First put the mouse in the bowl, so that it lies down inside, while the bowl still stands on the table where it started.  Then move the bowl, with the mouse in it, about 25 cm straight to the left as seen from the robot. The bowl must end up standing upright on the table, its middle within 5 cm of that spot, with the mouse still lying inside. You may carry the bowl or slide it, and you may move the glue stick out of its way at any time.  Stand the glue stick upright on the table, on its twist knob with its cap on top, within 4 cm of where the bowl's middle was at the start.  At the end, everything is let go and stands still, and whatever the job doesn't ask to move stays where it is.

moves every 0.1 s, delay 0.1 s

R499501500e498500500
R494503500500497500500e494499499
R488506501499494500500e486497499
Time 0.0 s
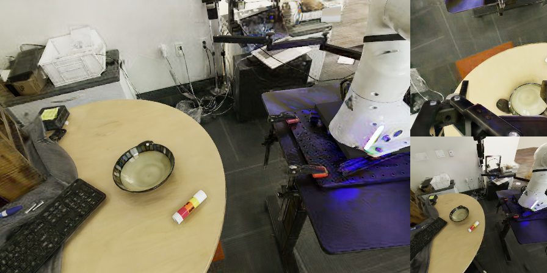C545 R501549402508599509487510401088e613463373

R479510501498490499500e476495498
R470514502497487499500e465494497
R460519503496483499500e453493498
R452525505495480499500e443494499
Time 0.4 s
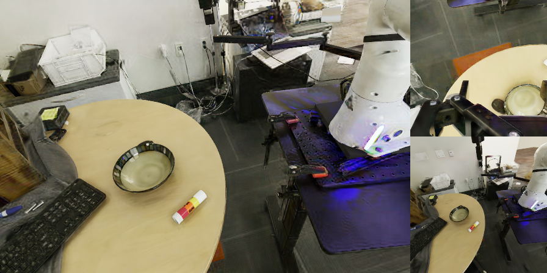C545 R498553402507599509495509401088e608462373

R446531506493478499500e434496502
R441538506492475499500e427499506
R437545507491473500500e422504512
R434552507489472501500e419509517
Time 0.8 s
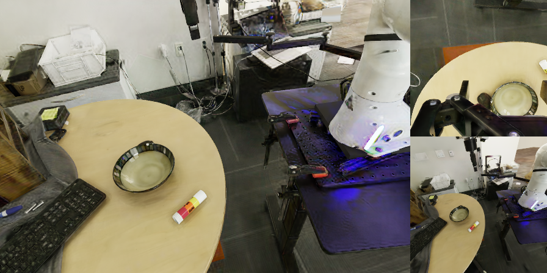C545 R485562403507600505517504401088e593461373

R433559506488471502500e418516523
R433564506487471503500e418522528
R434569506486471505500e420529533
R436572505484472508500e425535539
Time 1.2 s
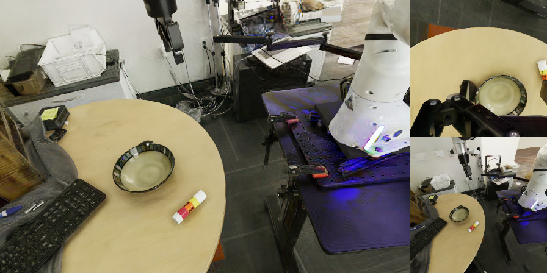C545 R469580404505600496544494410088e572465378

R438574505484473510500e430541544
R441574504484474512500e437546546
R444573504484476514500e443550548
R446570503484479515500e450553548
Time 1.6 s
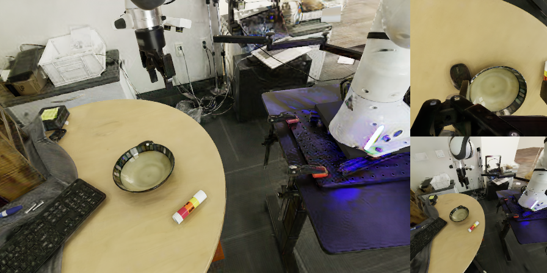C545 R455602404501598482566486426088e553475389

R450566503485482517500e458555548
R453562504486484517500e465555547
R458557505488487518500e472554544
R461550506489489518500e478552540
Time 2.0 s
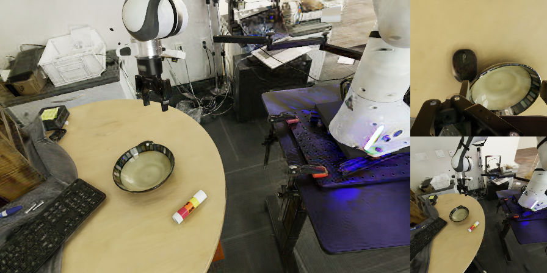C545 R444625405491594467581488443088e541490403

R465544506491491517500e484548536
R469536506493493515500e488543531
R472528505494495514500e492537525
R476520504495497512500e494529519
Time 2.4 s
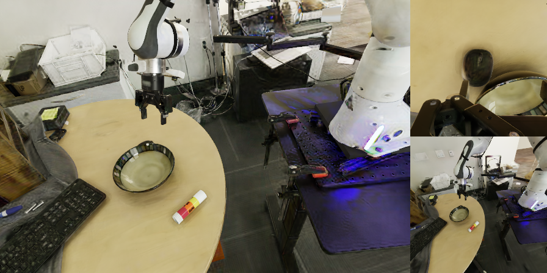C545 R439637406484590460586493450088e536501411

R480511504496498509500e497521513
R484504503498499507500e498513508
R486498502499499505500
R488496501499499504500
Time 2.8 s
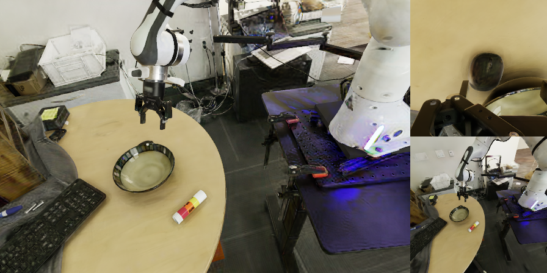C545 R436643407479588457587497452088e535507415

R490495501499499504500
R491496501499499504500
R494497501
R496499502
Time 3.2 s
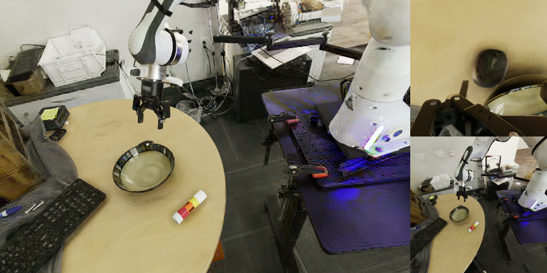C545 R434642407477587456588499452088e535508415

R498501501
hold
hold
hold
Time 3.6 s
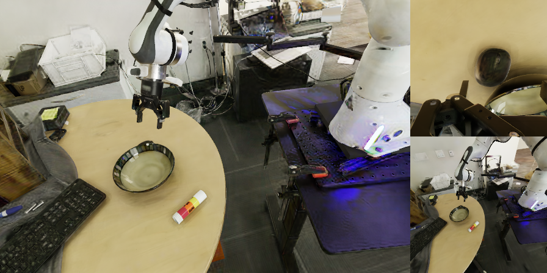C545 R433642408476586455588500452088e535508416

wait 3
R495513498501501499500
R489524497
R485533495
R487530496
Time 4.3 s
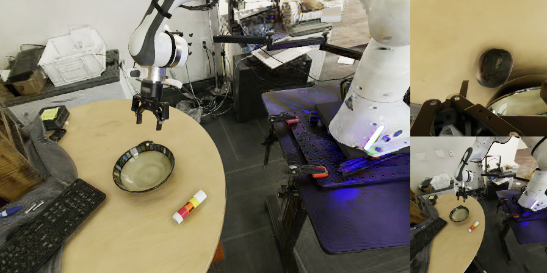C545 R432645406475586455588500452088e534511416

R489529495
R492525496
R493522496
R494519497
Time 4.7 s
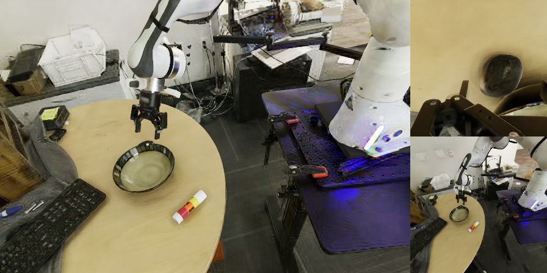C545 R429651404475585454587500451088e531517416

R495517498
R496515499
R497514499
R497513500
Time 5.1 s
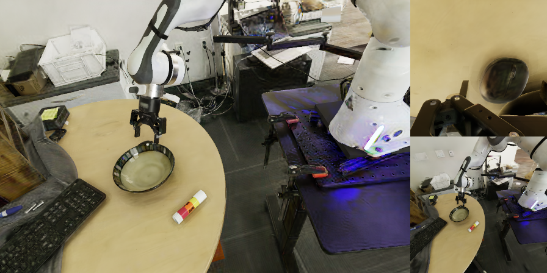C545 R428655402475585454587500451088e529521415

R498513499
R498512500
R499509501503500498500
R500507503503500498500
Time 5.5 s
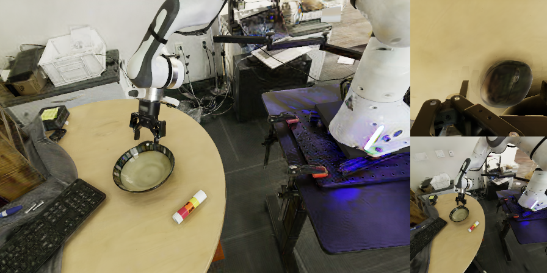C545 R427658401475585454587500451088e528523415

R500505504503500498500
R501504504503500498500
R501504503503500498500
R501504502
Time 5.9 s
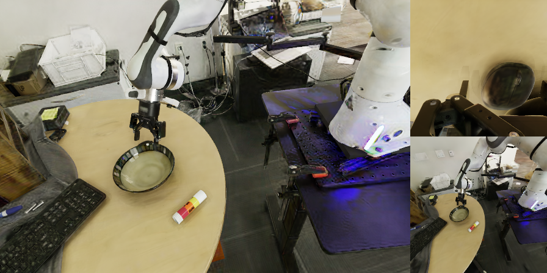C545 R427658401475586455587500451088e528524414

R501503501
hold
hold
hold
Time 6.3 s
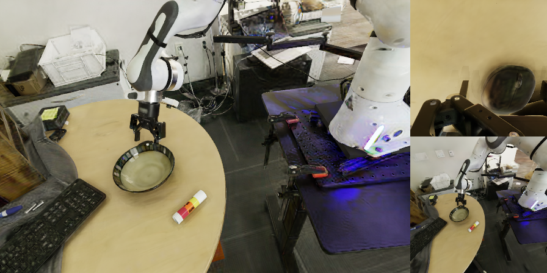C545 R427659401476587457587500451088e527524413

hold
hold
hold
hold
R501499500499500500460
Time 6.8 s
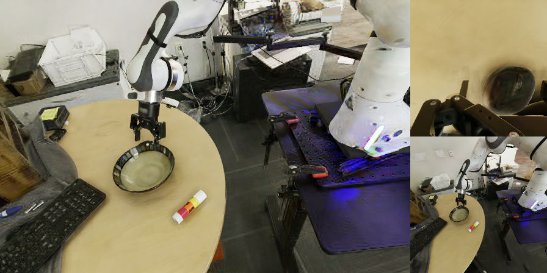C545 R427659402476587457587500451088e527524413

R501499500499500500460
R501499500499500500460
R501499499499500500460
R500499499499500500460
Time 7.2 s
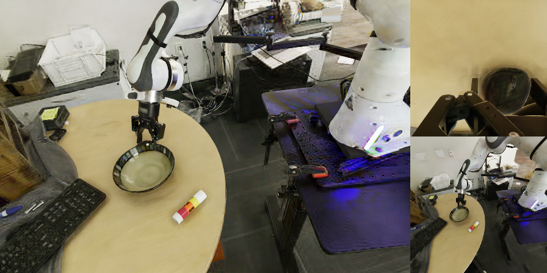C545 R427659402476587457587500451060e527524413

R500499499499500500460
R500499499499500500460
R500499499499500500460
hold
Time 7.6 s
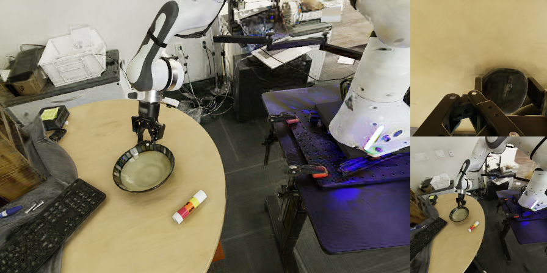C545 R427659402476587457587500451060e527524413

hold
R500499498
R500499497
R496492510
R493485524
R492484528
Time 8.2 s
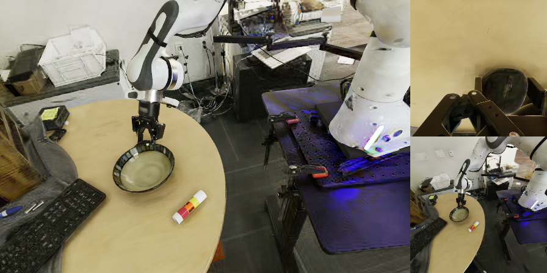C545 R426658403476586456587499451060e528523414

R494470523501503500490
R497458513501505500490
R501446501501507499490
R505436493501509499490
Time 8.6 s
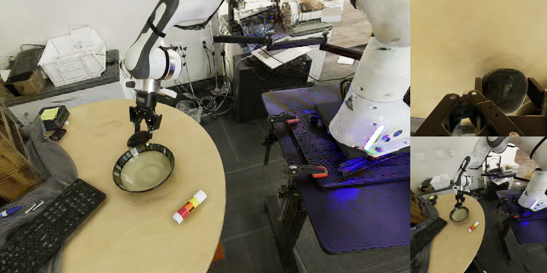C545 R423652410473586457585500448060e529521415

R509449492501507499490
R513466494501504499490
R514484497501503499490
R513495499
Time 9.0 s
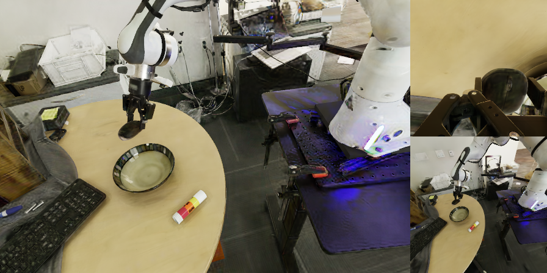C545 R422639408471586458583500444060e532512413

R510498500
R507497501
R504495501
R503494500
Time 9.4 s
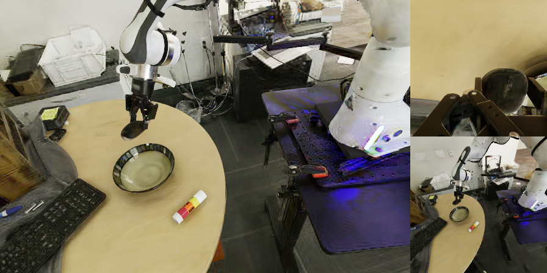C545 R424639408472586458582499442060e532510413

R501495500
R501497501
R500500501
R499502501
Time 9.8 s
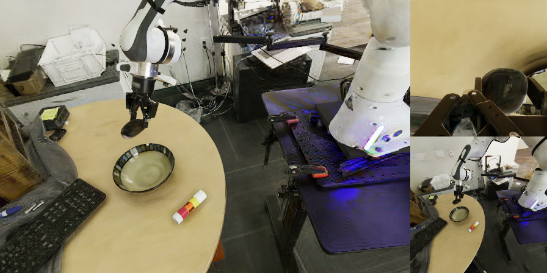C545 R425637408471586459581499442060e533508413

R499503501
R499503501
R499503501
R498503501
R498503500
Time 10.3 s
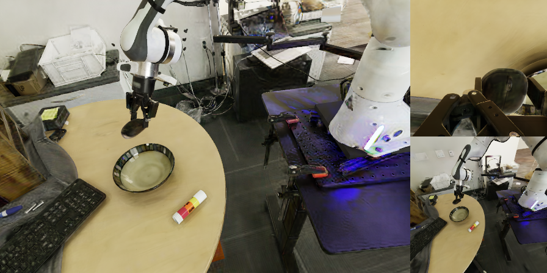C545 R425637408471586459581499441060e533508413

R498502500
R498502499
R498502499
R498502500
R498502500
R498501501
R497501501
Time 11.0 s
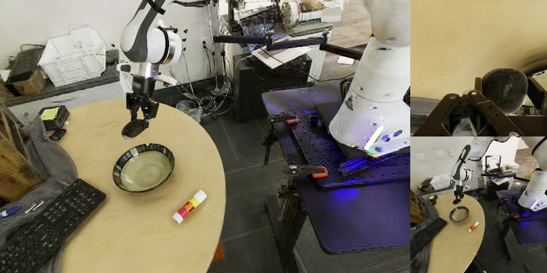C545 R426638408471587459581499442060e533508413

R497500501
R497500501
R498500500
hold
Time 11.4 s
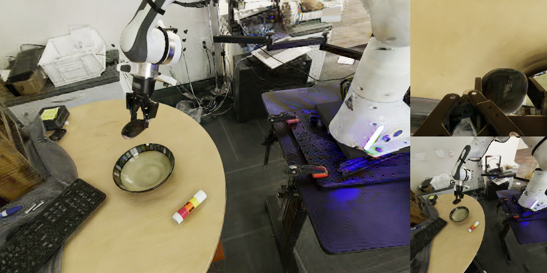C545 R425638408471587459581500442060e533508413

hold
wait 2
R505499486500506500490
R509499472500513500490
R513500466500515499490
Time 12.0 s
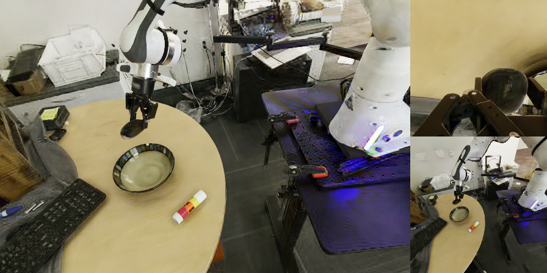C545 R424638407469586460580500440060e533508412

R521498457500518498490
R526493454500520497490
R526489460500519497490
R528488459500520497490
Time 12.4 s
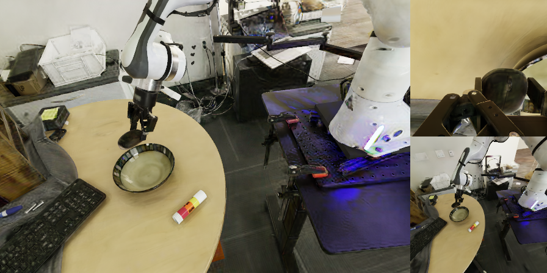C545 R426641394461586466567501426060e531506408

R529487459500521497490
R527488463500519497490
R527492461500519498490
R526496460500521498490
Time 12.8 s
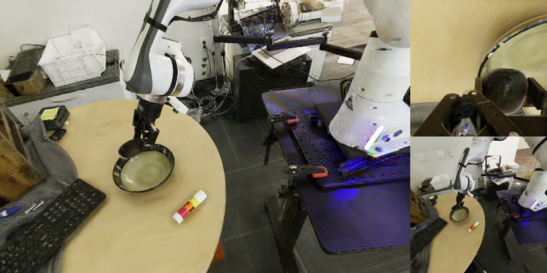C545 R431641383456586474552501414060e530504404

R524498463500519498490
R519512471499515499490
R512521481499510499490
R508527490498508500490
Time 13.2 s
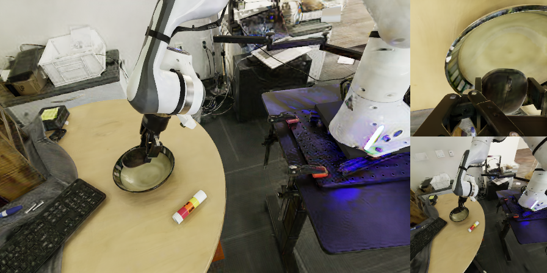C545 R436643373454587482539502408060e528506402

R504527495498506500490
R498521495497505501490
R494513494497504502490
R492508495497503503490
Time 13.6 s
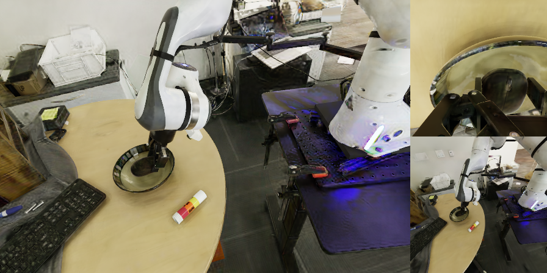C545 R439651373456588484535501407060e526513404

R492504496497503503490
R492503496497502503490e499510507
R493502497497502502490e500508505
R494501497498502502490
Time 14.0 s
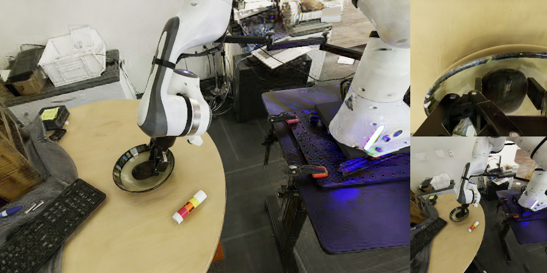C545 R439655372455588484535501406060e524517405

R495501498
R494502499
R494500498
R494498498
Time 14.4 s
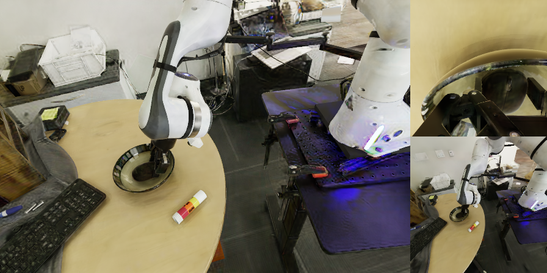C545 R439657372455588484534501406060e524519405

R495498498
R495497498
R496498498
R497498499
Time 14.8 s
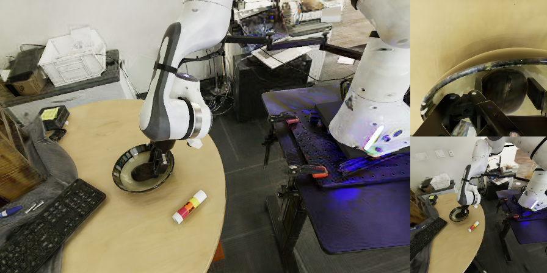C545 R438657371454587484534501406060e524520405

R498498499
R499498500
R500498500
hold
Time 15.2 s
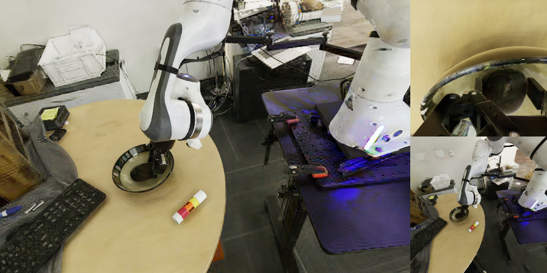C545 R437657371453587484533500406060e524520406

hold
R501499498
R501499498
hold
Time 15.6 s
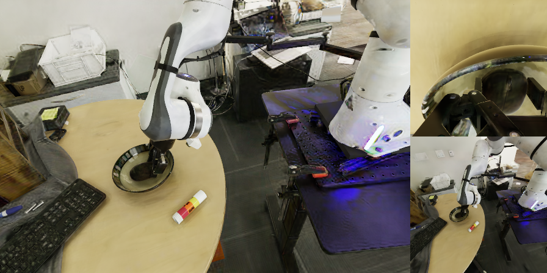C545 R437656371453587484533500405060e524520406

hold
hold
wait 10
R500499501500500500518
R500499501500500500518
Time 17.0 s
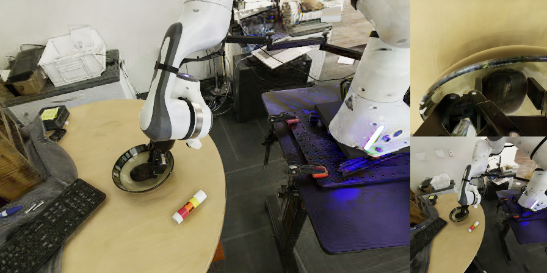C545 R437657371453587484533500406060e524520406

R500499501500500500518
R500499500500499500511
hold
hold
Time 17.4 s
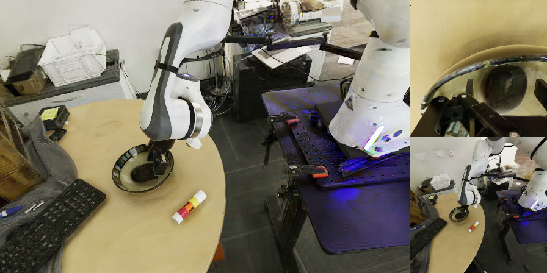C545 R437656371453587484533500405077e524520406

hold
hold
hold
hold
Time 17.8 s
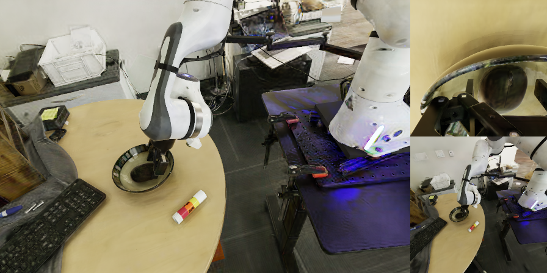C545 R437656371453587483533500406077e524519406

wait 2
R501476501499500499500
R500453502
R499444513495502492500
R498443523491503485500
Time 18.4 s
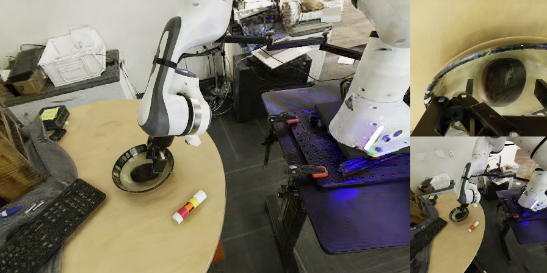C545 R437652372454587482533498406077e525515404

R496455534490504480500
R490464538489506479500
R487474536489508478500
R488489534489508477500
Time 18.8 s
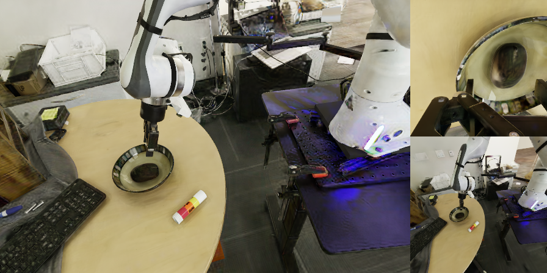C545 R436637382472591470529479407077e530496390

R492503526493506482500
R491509525494506483500
R489512522494505484500
R486512520494505485500
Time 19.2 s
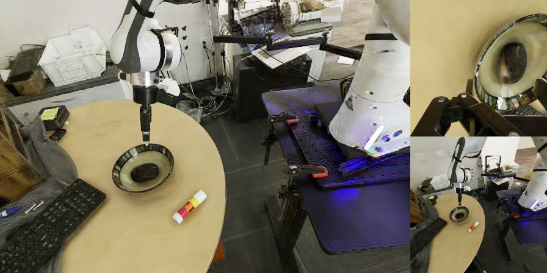C545 R437635390487591462520465409077e529496389

R485511516496504489500
R485511515497503490500
R487511514498503490500
R488510514498503491500
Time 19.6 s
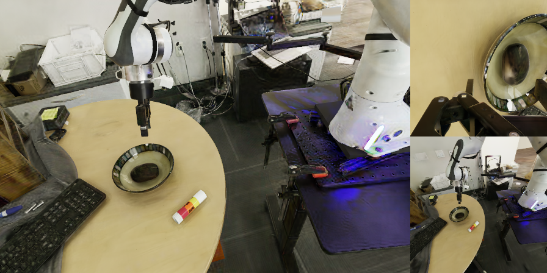C545 R436635393493590457516459410077e527500391

R488509514498503491500
R489509514498503492500
R490509514499502492500
R490509514499502492500
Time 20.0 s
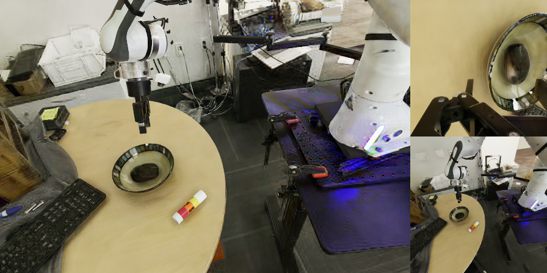C545 R435635396499589453512454412077e525504393

R491510511500502493500
R491510508501502494500
R492510505502502496500
R493510504502502496500
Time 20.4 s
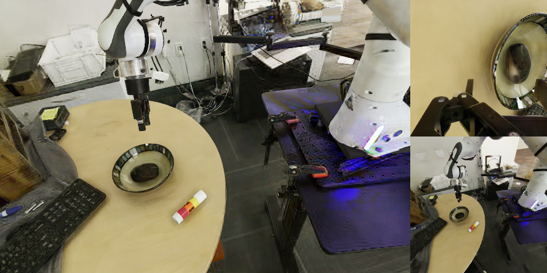C545 R434635398502587451509451413077e524508395

R494509503502501497500
R494509503502501497500
R494508503502501498500
R495506502
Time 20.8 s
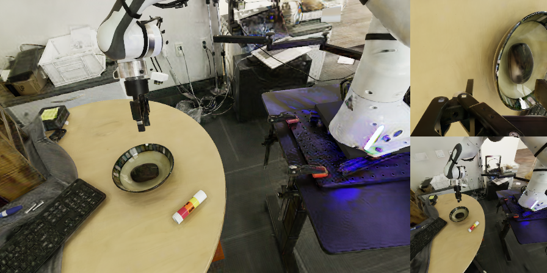C545 R433636399503587452507452413077e523510395

R497503501
hold
hold
R501498500
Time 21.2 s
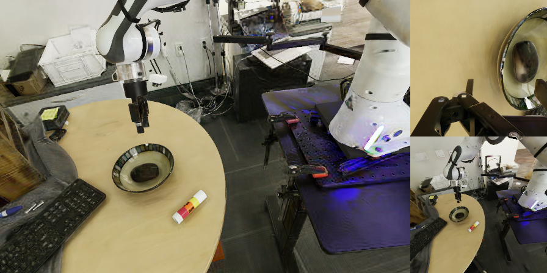C545 R432638399504588453507453412077e522512395

R501498500
R502498500
R502498500
R502498500
R502498499
R502498499
R502498499
R502498499
R502498499
R502498499
R502498499
R502499499
R502499499
hold
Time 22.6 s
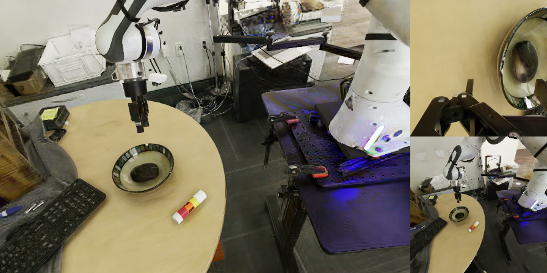C545 R432637399504588453507453412077e522511394

hold
hold
R499512493500500500476
R499522488500500500476
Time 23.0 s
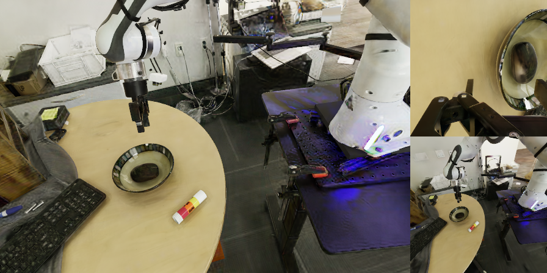C545 R433637399504588453506453412074e522511394

R499529484500500500479
R496527487501500501489
R494527489
R492525492
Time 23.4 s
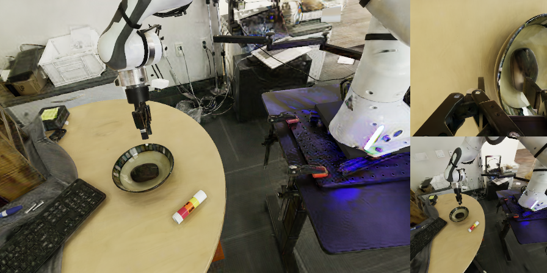C545 R435643395506588453507453412054e522513393

R491523493
R491521494
R491520494
R491518494500502503500
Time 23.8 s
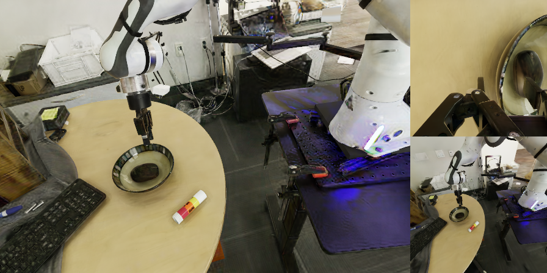C545 R435646393506588453507453412054e521514393

R490518495500502503500
R491518494
R491516495
R491514496
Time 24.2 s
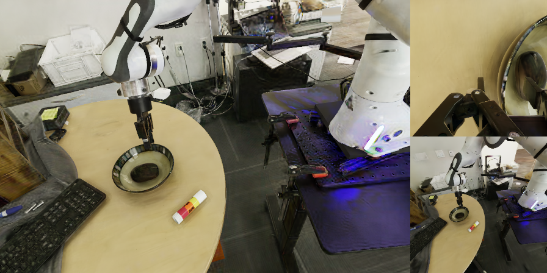C545 R435649392506588454507453412054e520515392

R490512497
R490510498
R490509498
R490509498
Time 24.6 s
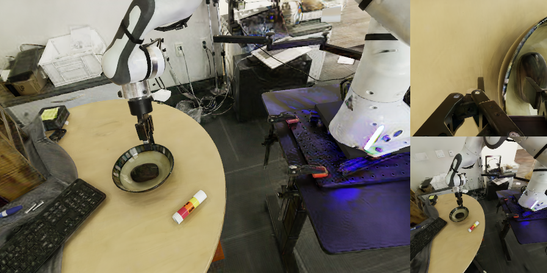C545 R435650391506588454507453412054e520516392

R490509498
R491508499
R493506500
R494503501
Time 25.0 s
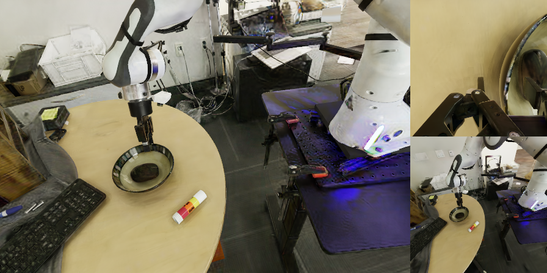C545 R434651391504588453506453412054e520517392

R495501501
R497499501
hold
hold
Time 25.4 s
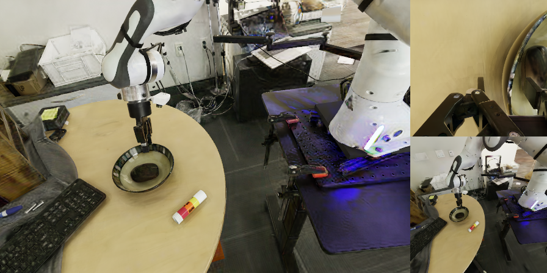C545 R432652391503588453506453412054e519518392

hold
R502500500
R502500500
R502500500
R502499500
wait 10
R500499499500500500460
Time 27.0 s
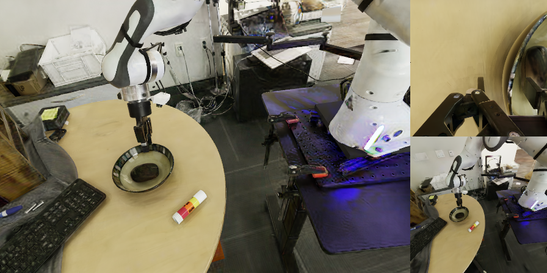C545 R433652391503588453506453412054e519519393

R500499499500500500460
R500499499500500500460
R500499499500500500460
R500499499500500500468
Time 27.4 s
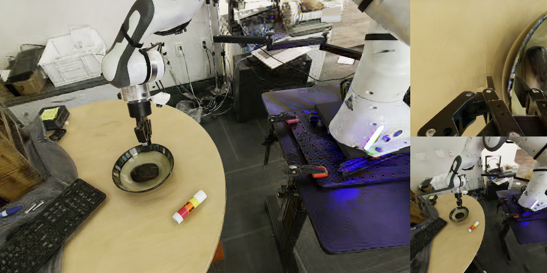C545 R433652391503588453506453412023e519518393

R500499499500500500478
R500499499500500500487
R500500501500500500494
R500500502500500500494
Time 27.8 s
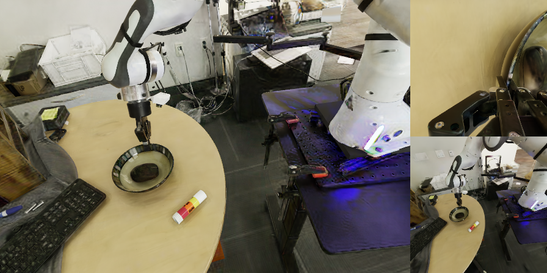C545 R433652391503588453507453412007e519518392

R500500502500500500494
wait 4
R501485491
R502469480
R503469465
R505472452
R506479443
R506485452
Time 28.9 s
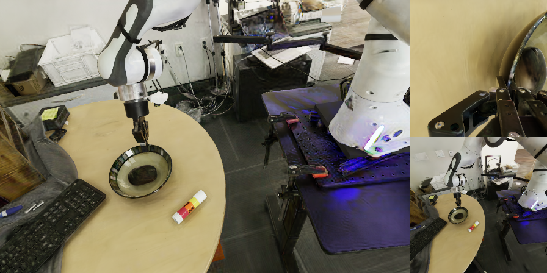C545 R433648384504588452509452413007e520514390

R506488453501503499493
R506488454501503499493
R505487451500504499493
R503486459500504500493
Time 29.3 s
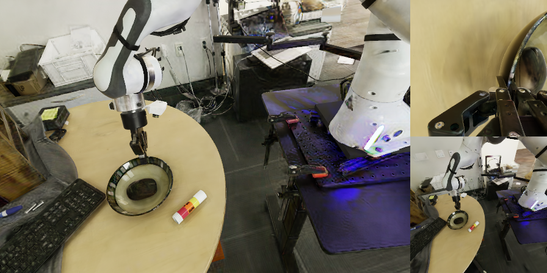C545 R435648369505588453510453412007e520511384

R503485457500504500493
R503486455500504500493
R504486450500504500493
R503486458500504500493
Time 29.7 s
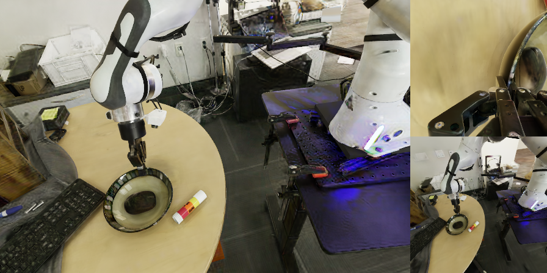C545 R435648359505588453509453412007e520510381

R504486456500504500493
R504486455500504500493
R503486451500504500493
R503486459500504500493
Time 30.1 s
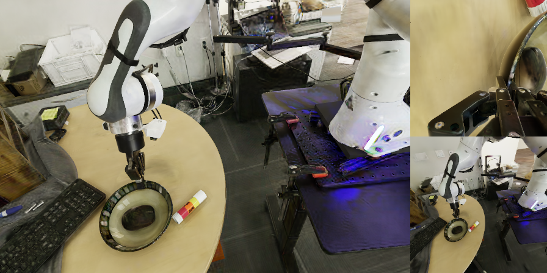C545 R436648347505588453509453412007e520509376

R502490461501503500493
R502493466501504500493
R501496470500504500493
R501497472500504500493
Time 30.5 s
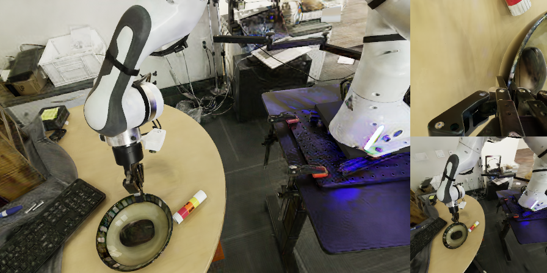C545 R437648337505588453510453412007e520509372

R500498475500504500493
R498498479500504500493
R497501484500504500493
R497504488500504500493
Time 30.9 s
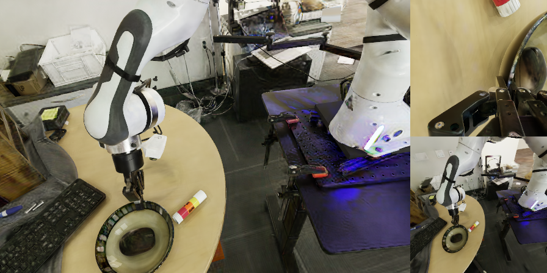C545 R438649332505588453509453412007e520509370

R496506490500504500493
R496507491500504500493
R496508491500503500493
R495510491500503500494
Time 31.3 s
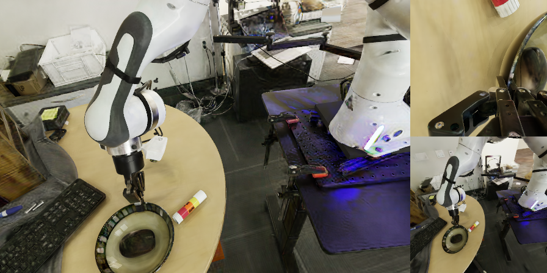C545 R439650332505588453509453412007e519509370

R495508491500503500494
R495507491500503501494
R495506491
R495506491
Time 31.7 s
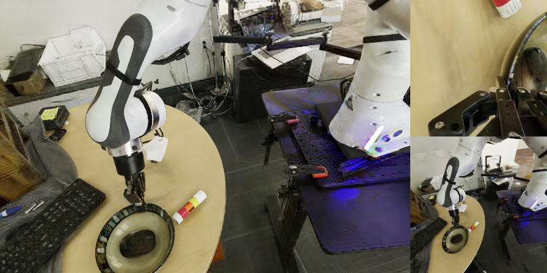C545 R439650332505588453508453412007e519510370

R495506491
R495505491
R495505492
R496504494
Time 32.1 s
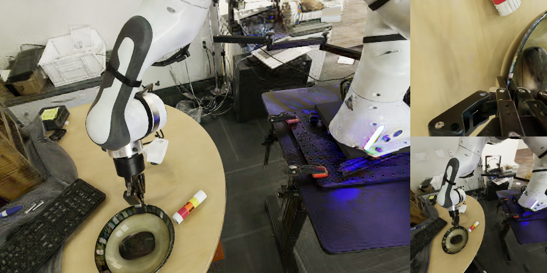C545 R438651331504588453508453412007e519510370

R497502497
R497501499
R498500500
hold
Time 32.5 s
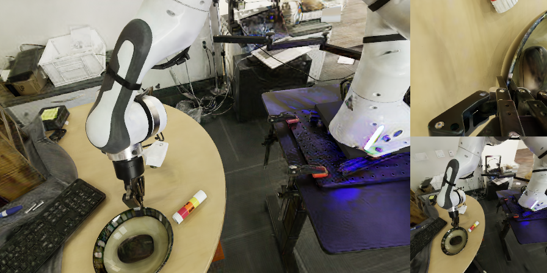C545 R438652329504588453507453412007e519511369

R499500502
R499500502
R500501503
R500501503
R500501502
R500501503
R500500502
R500500502
R500500502
R500500502
R500500502
R500500502
R500500502
R500500502500500500540
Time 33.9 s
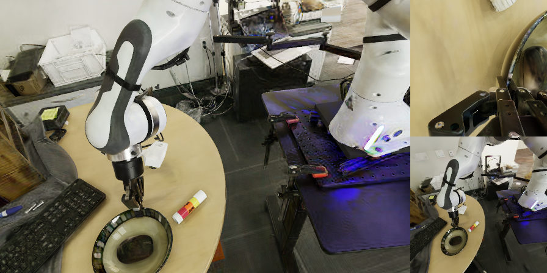C545 R437652329503588453507453412007e519511369

R500500502500500500540
R501500501500500499540
R503500497499499499540
R503500495499499499534
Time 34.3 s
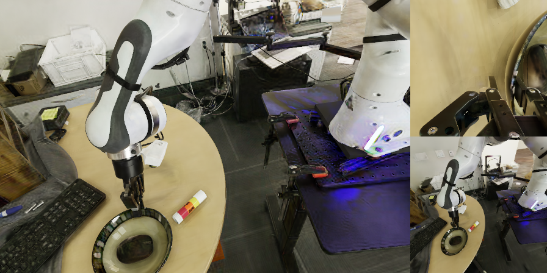C545 R437652331502589454506454411035e519511369

R503499495499499499525
R503499496499499499517
R503499497499499499508
R502499498
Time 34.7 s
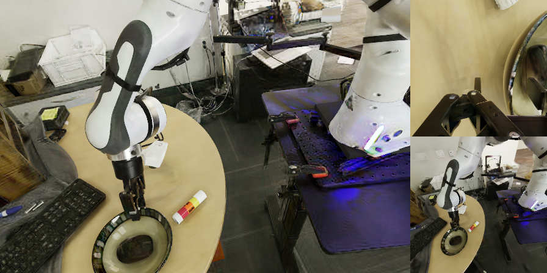C545 R437652330503589454507454412061e519511369

R502499499
hold
hold
hold
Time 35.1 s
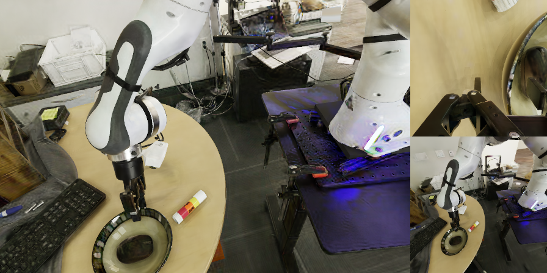C545 R438652329504588454506453412061e519511369

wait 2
R501481511500499501500
R503462522500498503500
R515460526502494508500
R530463526503489514500
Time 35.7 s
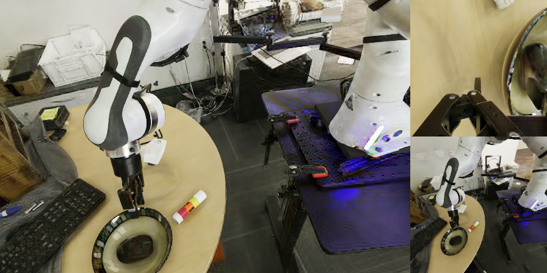C545 R435647333502588453508453412061e520508371

R545475520505486518500
R553487515506485520500
R556494513507484521500
R556496514508484521500
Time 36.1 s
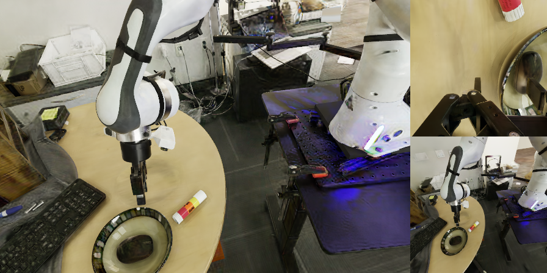C545 R442643336493589455524457413061e525500376

R555496516508484522500
R554496519509484522500
R553496520509484522500
R552498521509484521500
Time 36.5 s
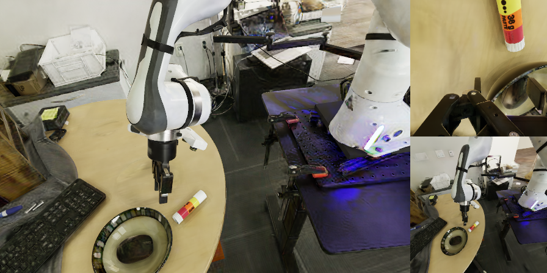C545 R455642337480588457544469416061e529497387

R548502518508484519500
R542506515507486517500
R535508509505487515500
R526507503504491510500
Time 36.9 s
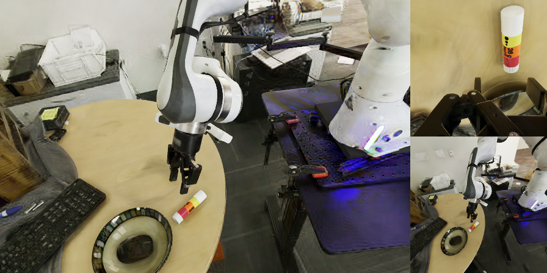C545 R466641343469586460559484421061e534504410

R523506500504492509500
R520503500505492508500
R519501500505492508500
R520501502505493507500
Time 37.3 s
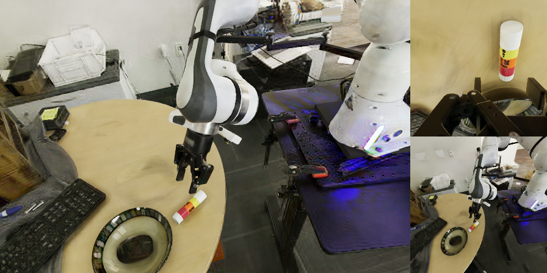C545 R471643343464584459564490424061e537514421

R520501503505493507500e507509513
R520501504504493507500e507507511
R521502505504494507500
R520503506504496504500
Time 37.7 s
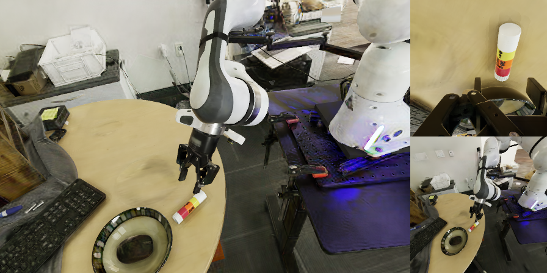C545 R473642343460581458569496428061e539517425

R517504505504498502500
R514503503503499501500
R511503503503499501500
R511503503503499501500
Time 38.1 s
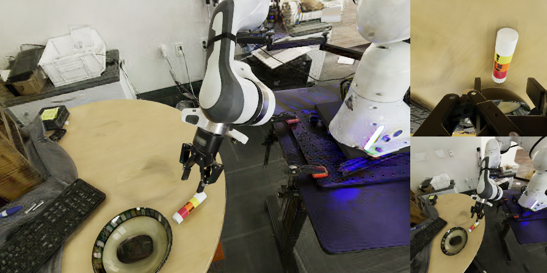C545 R475642343460581457570497429061e540518427

R511503503503499501500e499497497
R511503503503499500500e499496497
R508502502
R504501502
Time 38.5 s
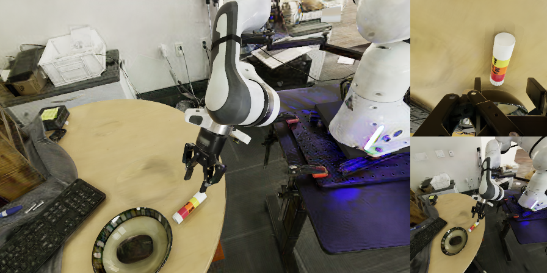C545 R477643344459581458571499429061e540519427

hold
hold
hold
hold
hold
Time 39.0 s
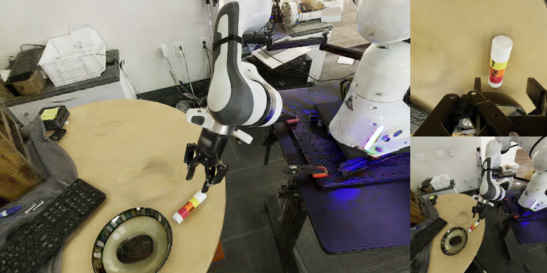C545 R478643344459582459571499429061e540518427

hold
hold
hold
hold
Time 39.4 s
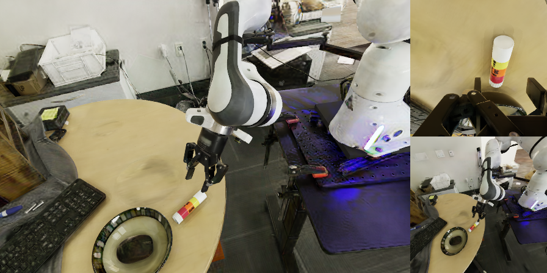C545 R477643344459582460571500429061e539518426

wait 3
R495512493
R490522487
R487529483
R488525483
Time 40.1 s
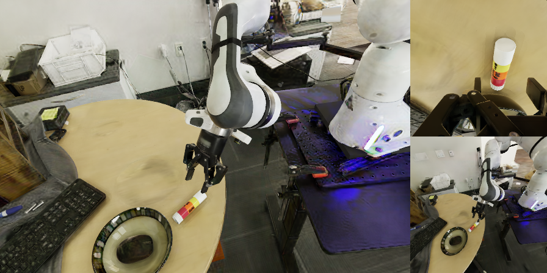C545 R476646344460583461571500430061e537519424

R488524484
R489521486
R489519489
R491518490
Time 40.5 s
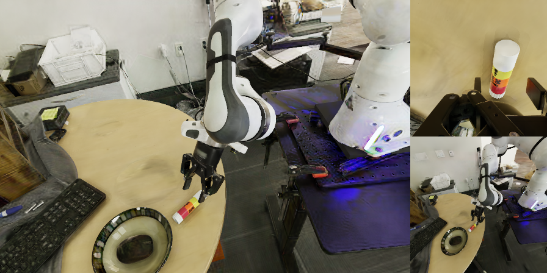C545 R474652340461583460571500430061e532523420

R492516490
R493515490
R494514490
R494514491
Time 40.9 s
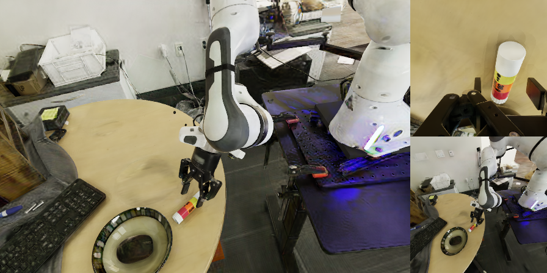C545 R472655339461583460571500430061e530525418

R495514491
R496511492
R497509493
R498507494
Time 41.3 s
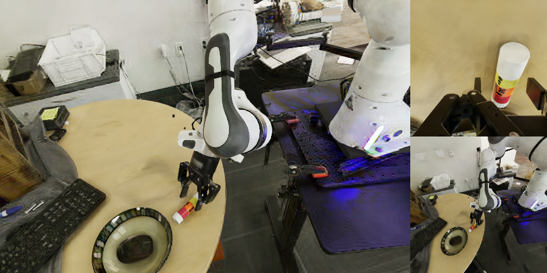C545 R471657338461583460571500430061e528526416

R499506495
R499505496
R499505496
R500505496
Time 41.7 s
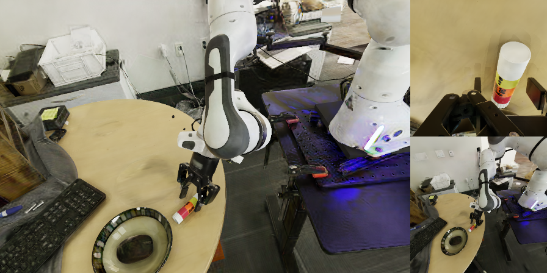C545 R471657337461583460571500430061e528527416

R500504498
R499502499
hold
R498498502
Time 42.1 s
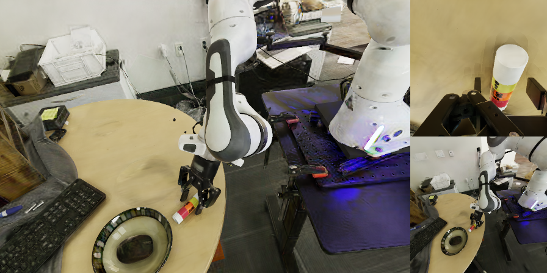C545 R471659336460582459571499430061e528530417

R499497503
R499497503
R500497502
R500497502
R500497502
R500498501
R501498501
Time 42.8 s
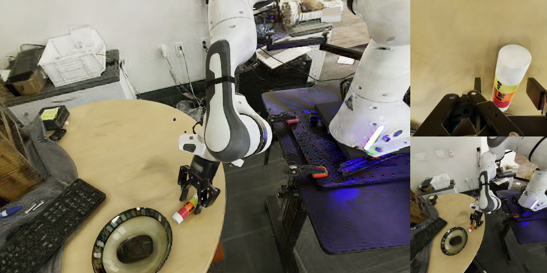C545 R471659336460582460570500429061e528530417

R501498500
R501498499
R501498499
R502498499
R502499499
R502499500
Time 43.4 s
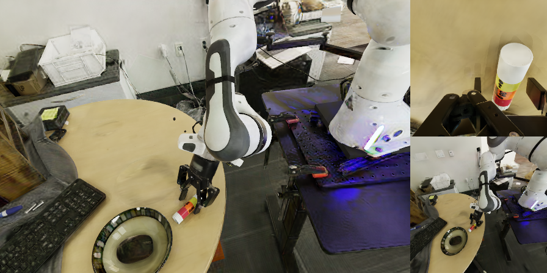C545 R470658337459582460570500429061e528530417

R502499500
hold
hold
hold
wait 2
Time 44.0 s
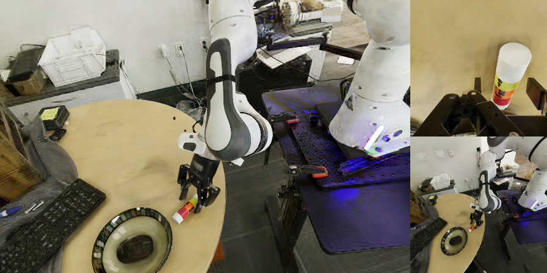C545 R471658337459582460571500429061e528530417

hold
R500501500500500500460
R500501500500500500460
R500501500500500500460
R500501500500500500460e500501500
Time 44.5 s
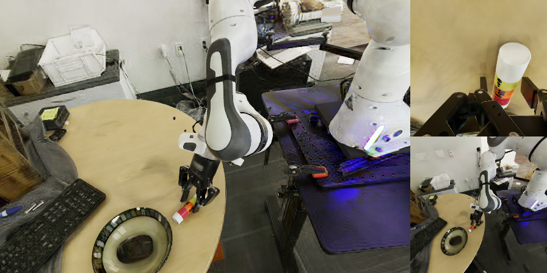C545 R471658337459582460571500429043e528530417

R501502500500500499462e500501500
R501502500500501499471
R501502500500501499472
R501502500500501499473e500501500
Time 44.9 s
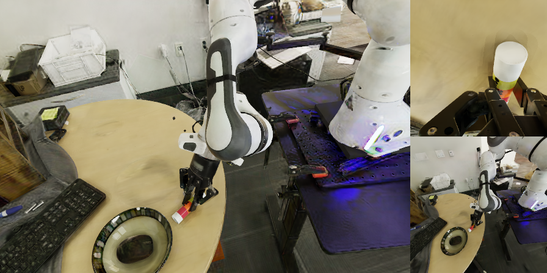C545 R471657336459582459571500429028e528530417

R501502500500500499473e500502501
R501502500e500502501
R501502500
R501502500
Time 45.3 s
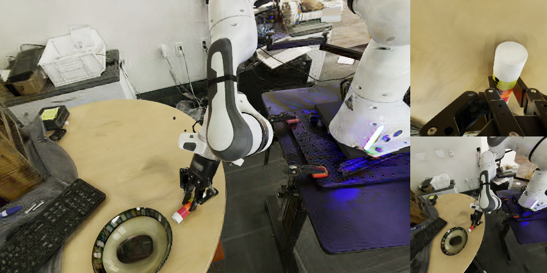C545 R471658336459582459571500429028e528529416

R501502500
R501486503507498496490
R500470505514495493490
R494465510520492490490
R485461512524490490490
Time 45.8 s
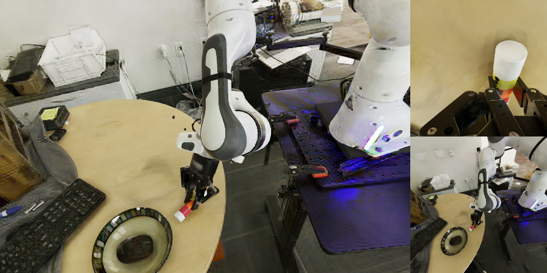C545 R473657338465586463571499430028e527522410

R474463515526490492490
R470469516524491494490
R470473511518493497490e527451380
R475483512517494496490e527475396
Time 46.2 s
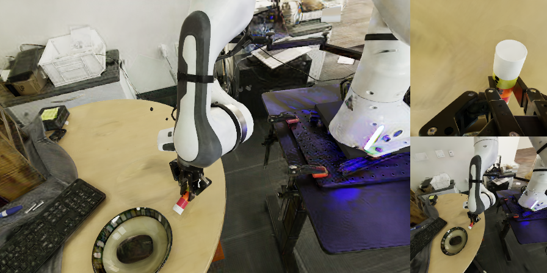C545 R469650342479596481578505438028e528496376

R481491513513496496490
R483499519517496493490
R482504523520494491490
R478505528523493489490
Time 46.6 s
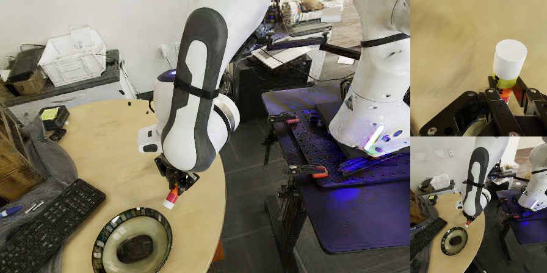C545 R464644344484598493582509443028e536489350

R473506527526492489490
R471509528527492489490
R469512530528492490490
R468514533529491490490
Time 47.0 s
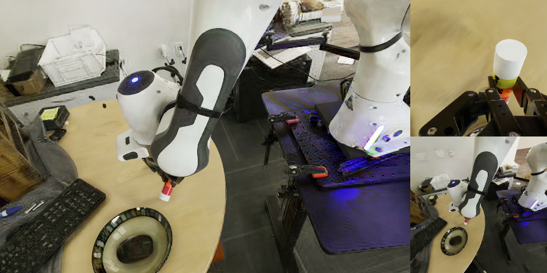C545 R458641349498599514587508452028e540494333

R466513534529491489490
R466513535529490489490
R465511534530490489490
R464511534530490489490
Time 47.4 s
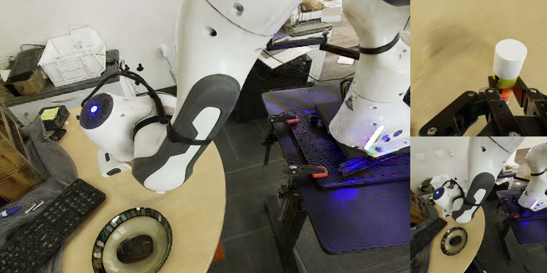C545 R453640355507594534591508460028e539503325

R464510534530490489490
R464510533530490490490
R464510533530489490490
R464510533530489489490
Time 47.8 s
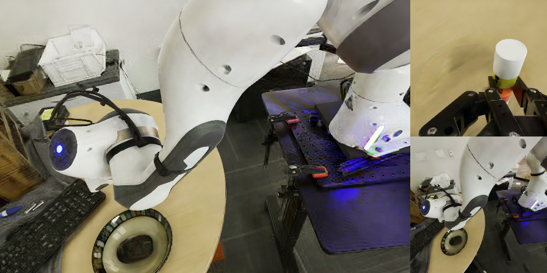C545 R446639361514582555595505469028e535516320

R471512526523492492490
R473518525520493493490
R476521524517493494490
R477522524516493494490
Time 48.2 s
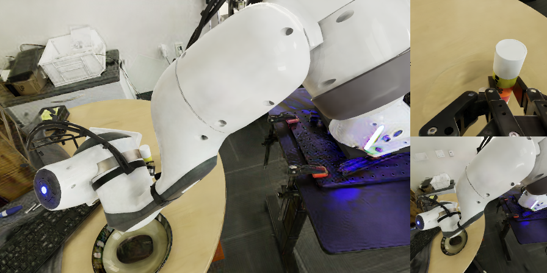C545 R440639365517569571597501476028e532530319

R480521522514494495490
R484522518511495497490
R487522515508496498490
R490521513506496498490
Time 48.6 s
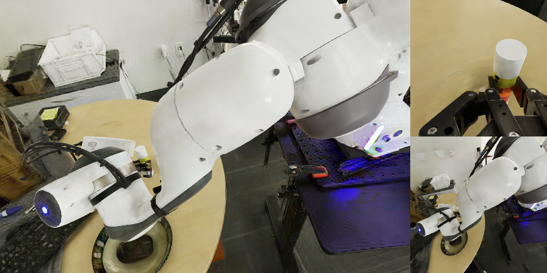C545 R437643368517561577598500479028e529540321

R492519513505497499490
R493519513505497499490
R494519513504498499490
R495518512504498499490e491516513
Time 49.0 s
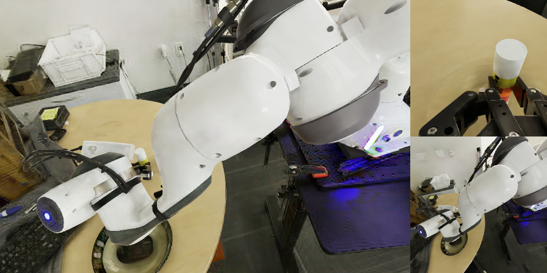C545 R436644368516560578598500480028e528542322

R496517512504498499490e492514512
R497516511504498499490
R497515511503499500490
R498514510503499500490
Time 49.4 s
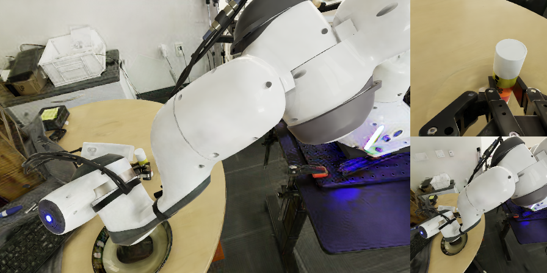C545 R435645369516559579598499481028e527544324

R498514510503499500490
R498514509
R498511506
R498506503
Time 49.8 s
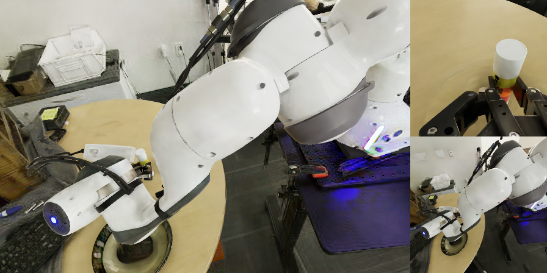C545 R435648371516557580598499481028e526545325

R499503499
R500503498
R500503498
R500503498
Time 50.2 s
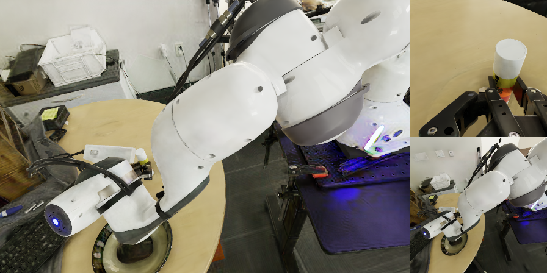C545 R435648372516557581598500481028e526546326

R500503499499500500540
R501503499499500500540
R501503499499500500540
R500500500499500500540
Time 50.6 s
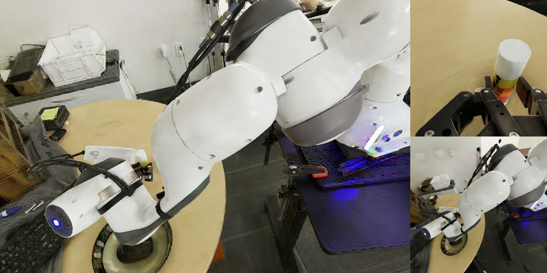C545 R435649371516557581598499481045e526547326

R498498500499500501540
R498496500499500501535
R499496501500500500526
R500496501500500500517
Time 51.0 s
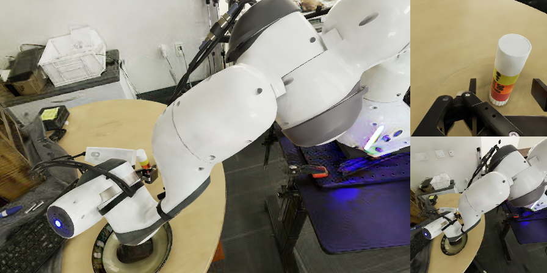C545 R435650371515557581598500482075e526547326

R501496501500500500509
R501496500
R501497500
R502497499
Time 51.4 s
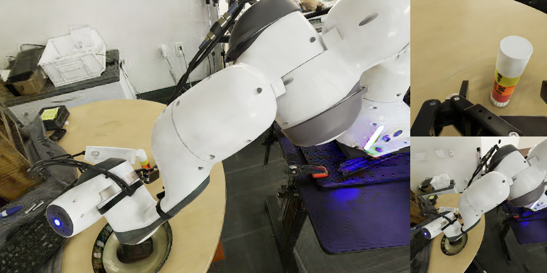C545 R434649371515557580598500482089e526547326

R502498499
R503498500
R503499500
R503499500
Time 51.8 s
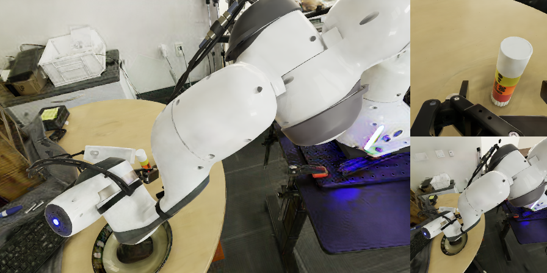C545 R434649371515558580598500482089e526547326

R499486481
R494472462
R491459445
R489452435
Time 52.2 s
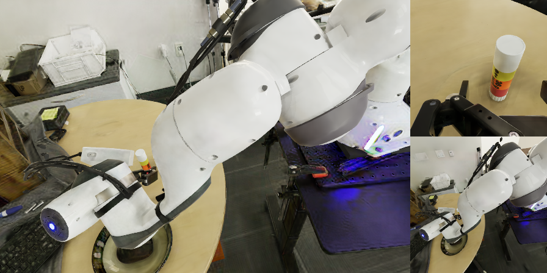C545 R433644364514558581598500482089e527545324

R491465453
R493481474
R496496494
R497503504
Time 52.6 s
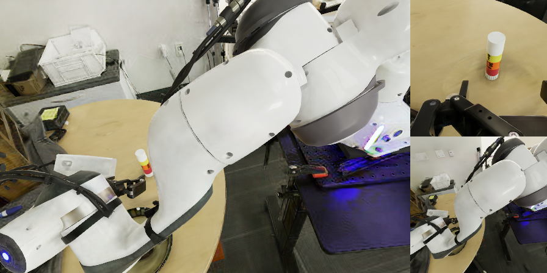C545 R432634351514558580598501482089e528544323

R497505506
R497505504
R496505500
R495503495
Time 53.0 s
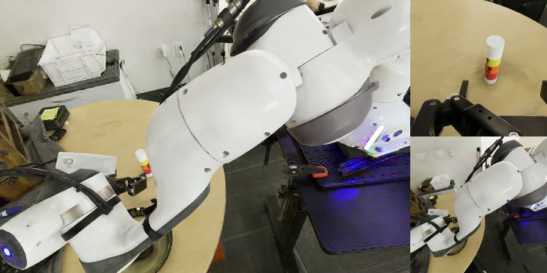C545 R432635354516557581598499481089e527545324

R494499491
R495497491
R497496493
R499497497
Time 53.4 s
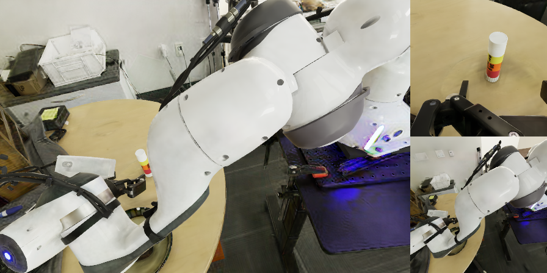C545 R431636352515557581598499482089e526548325

hold
R501500502
R502500502
R502500502
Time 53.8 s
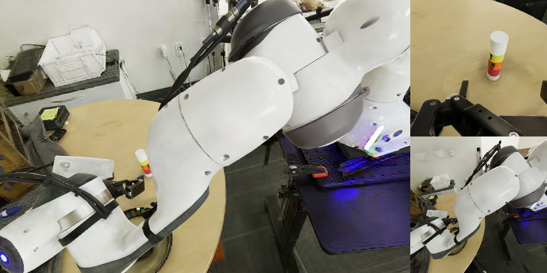C545 R431635352515557581598500482089e526548325

R502500501
hold
hold
hold
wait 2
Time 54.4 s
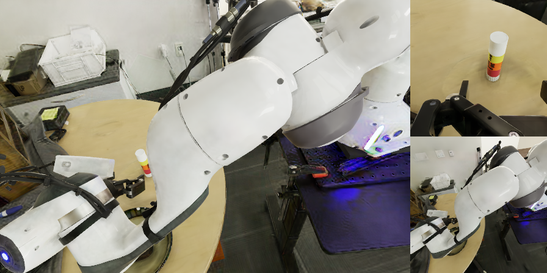C545 R431635352515557581598499482089e526548325

R500498499
R500498499
R500498499
hold
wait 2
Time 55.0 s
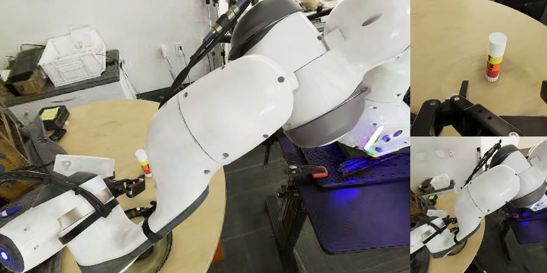C545 R431635352516557580598499481089e527547325

hold
hold
hold
hold
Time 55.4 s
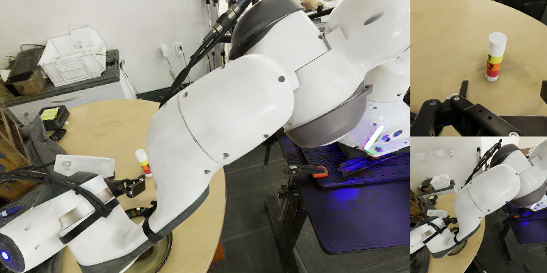C545 R431635352515557580598499482089e527547325

hold
hold
hold
hold
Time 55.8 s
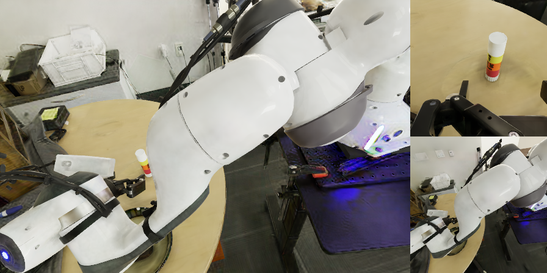C545 R431635352515557580598499482089e527547325

hold
hold
hold
hold
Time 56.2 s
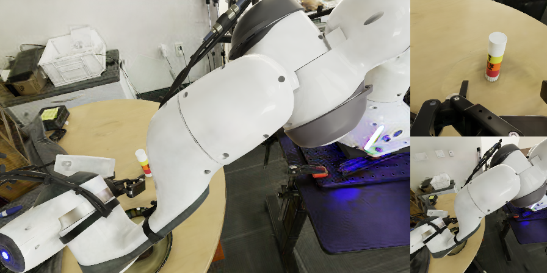C545 R431635352515557580598499482089e527547325

hold
hold
hold
hold
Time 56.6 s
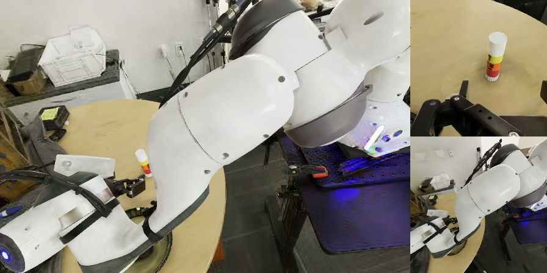C545 R431635352515557580598499482089e527547325

done
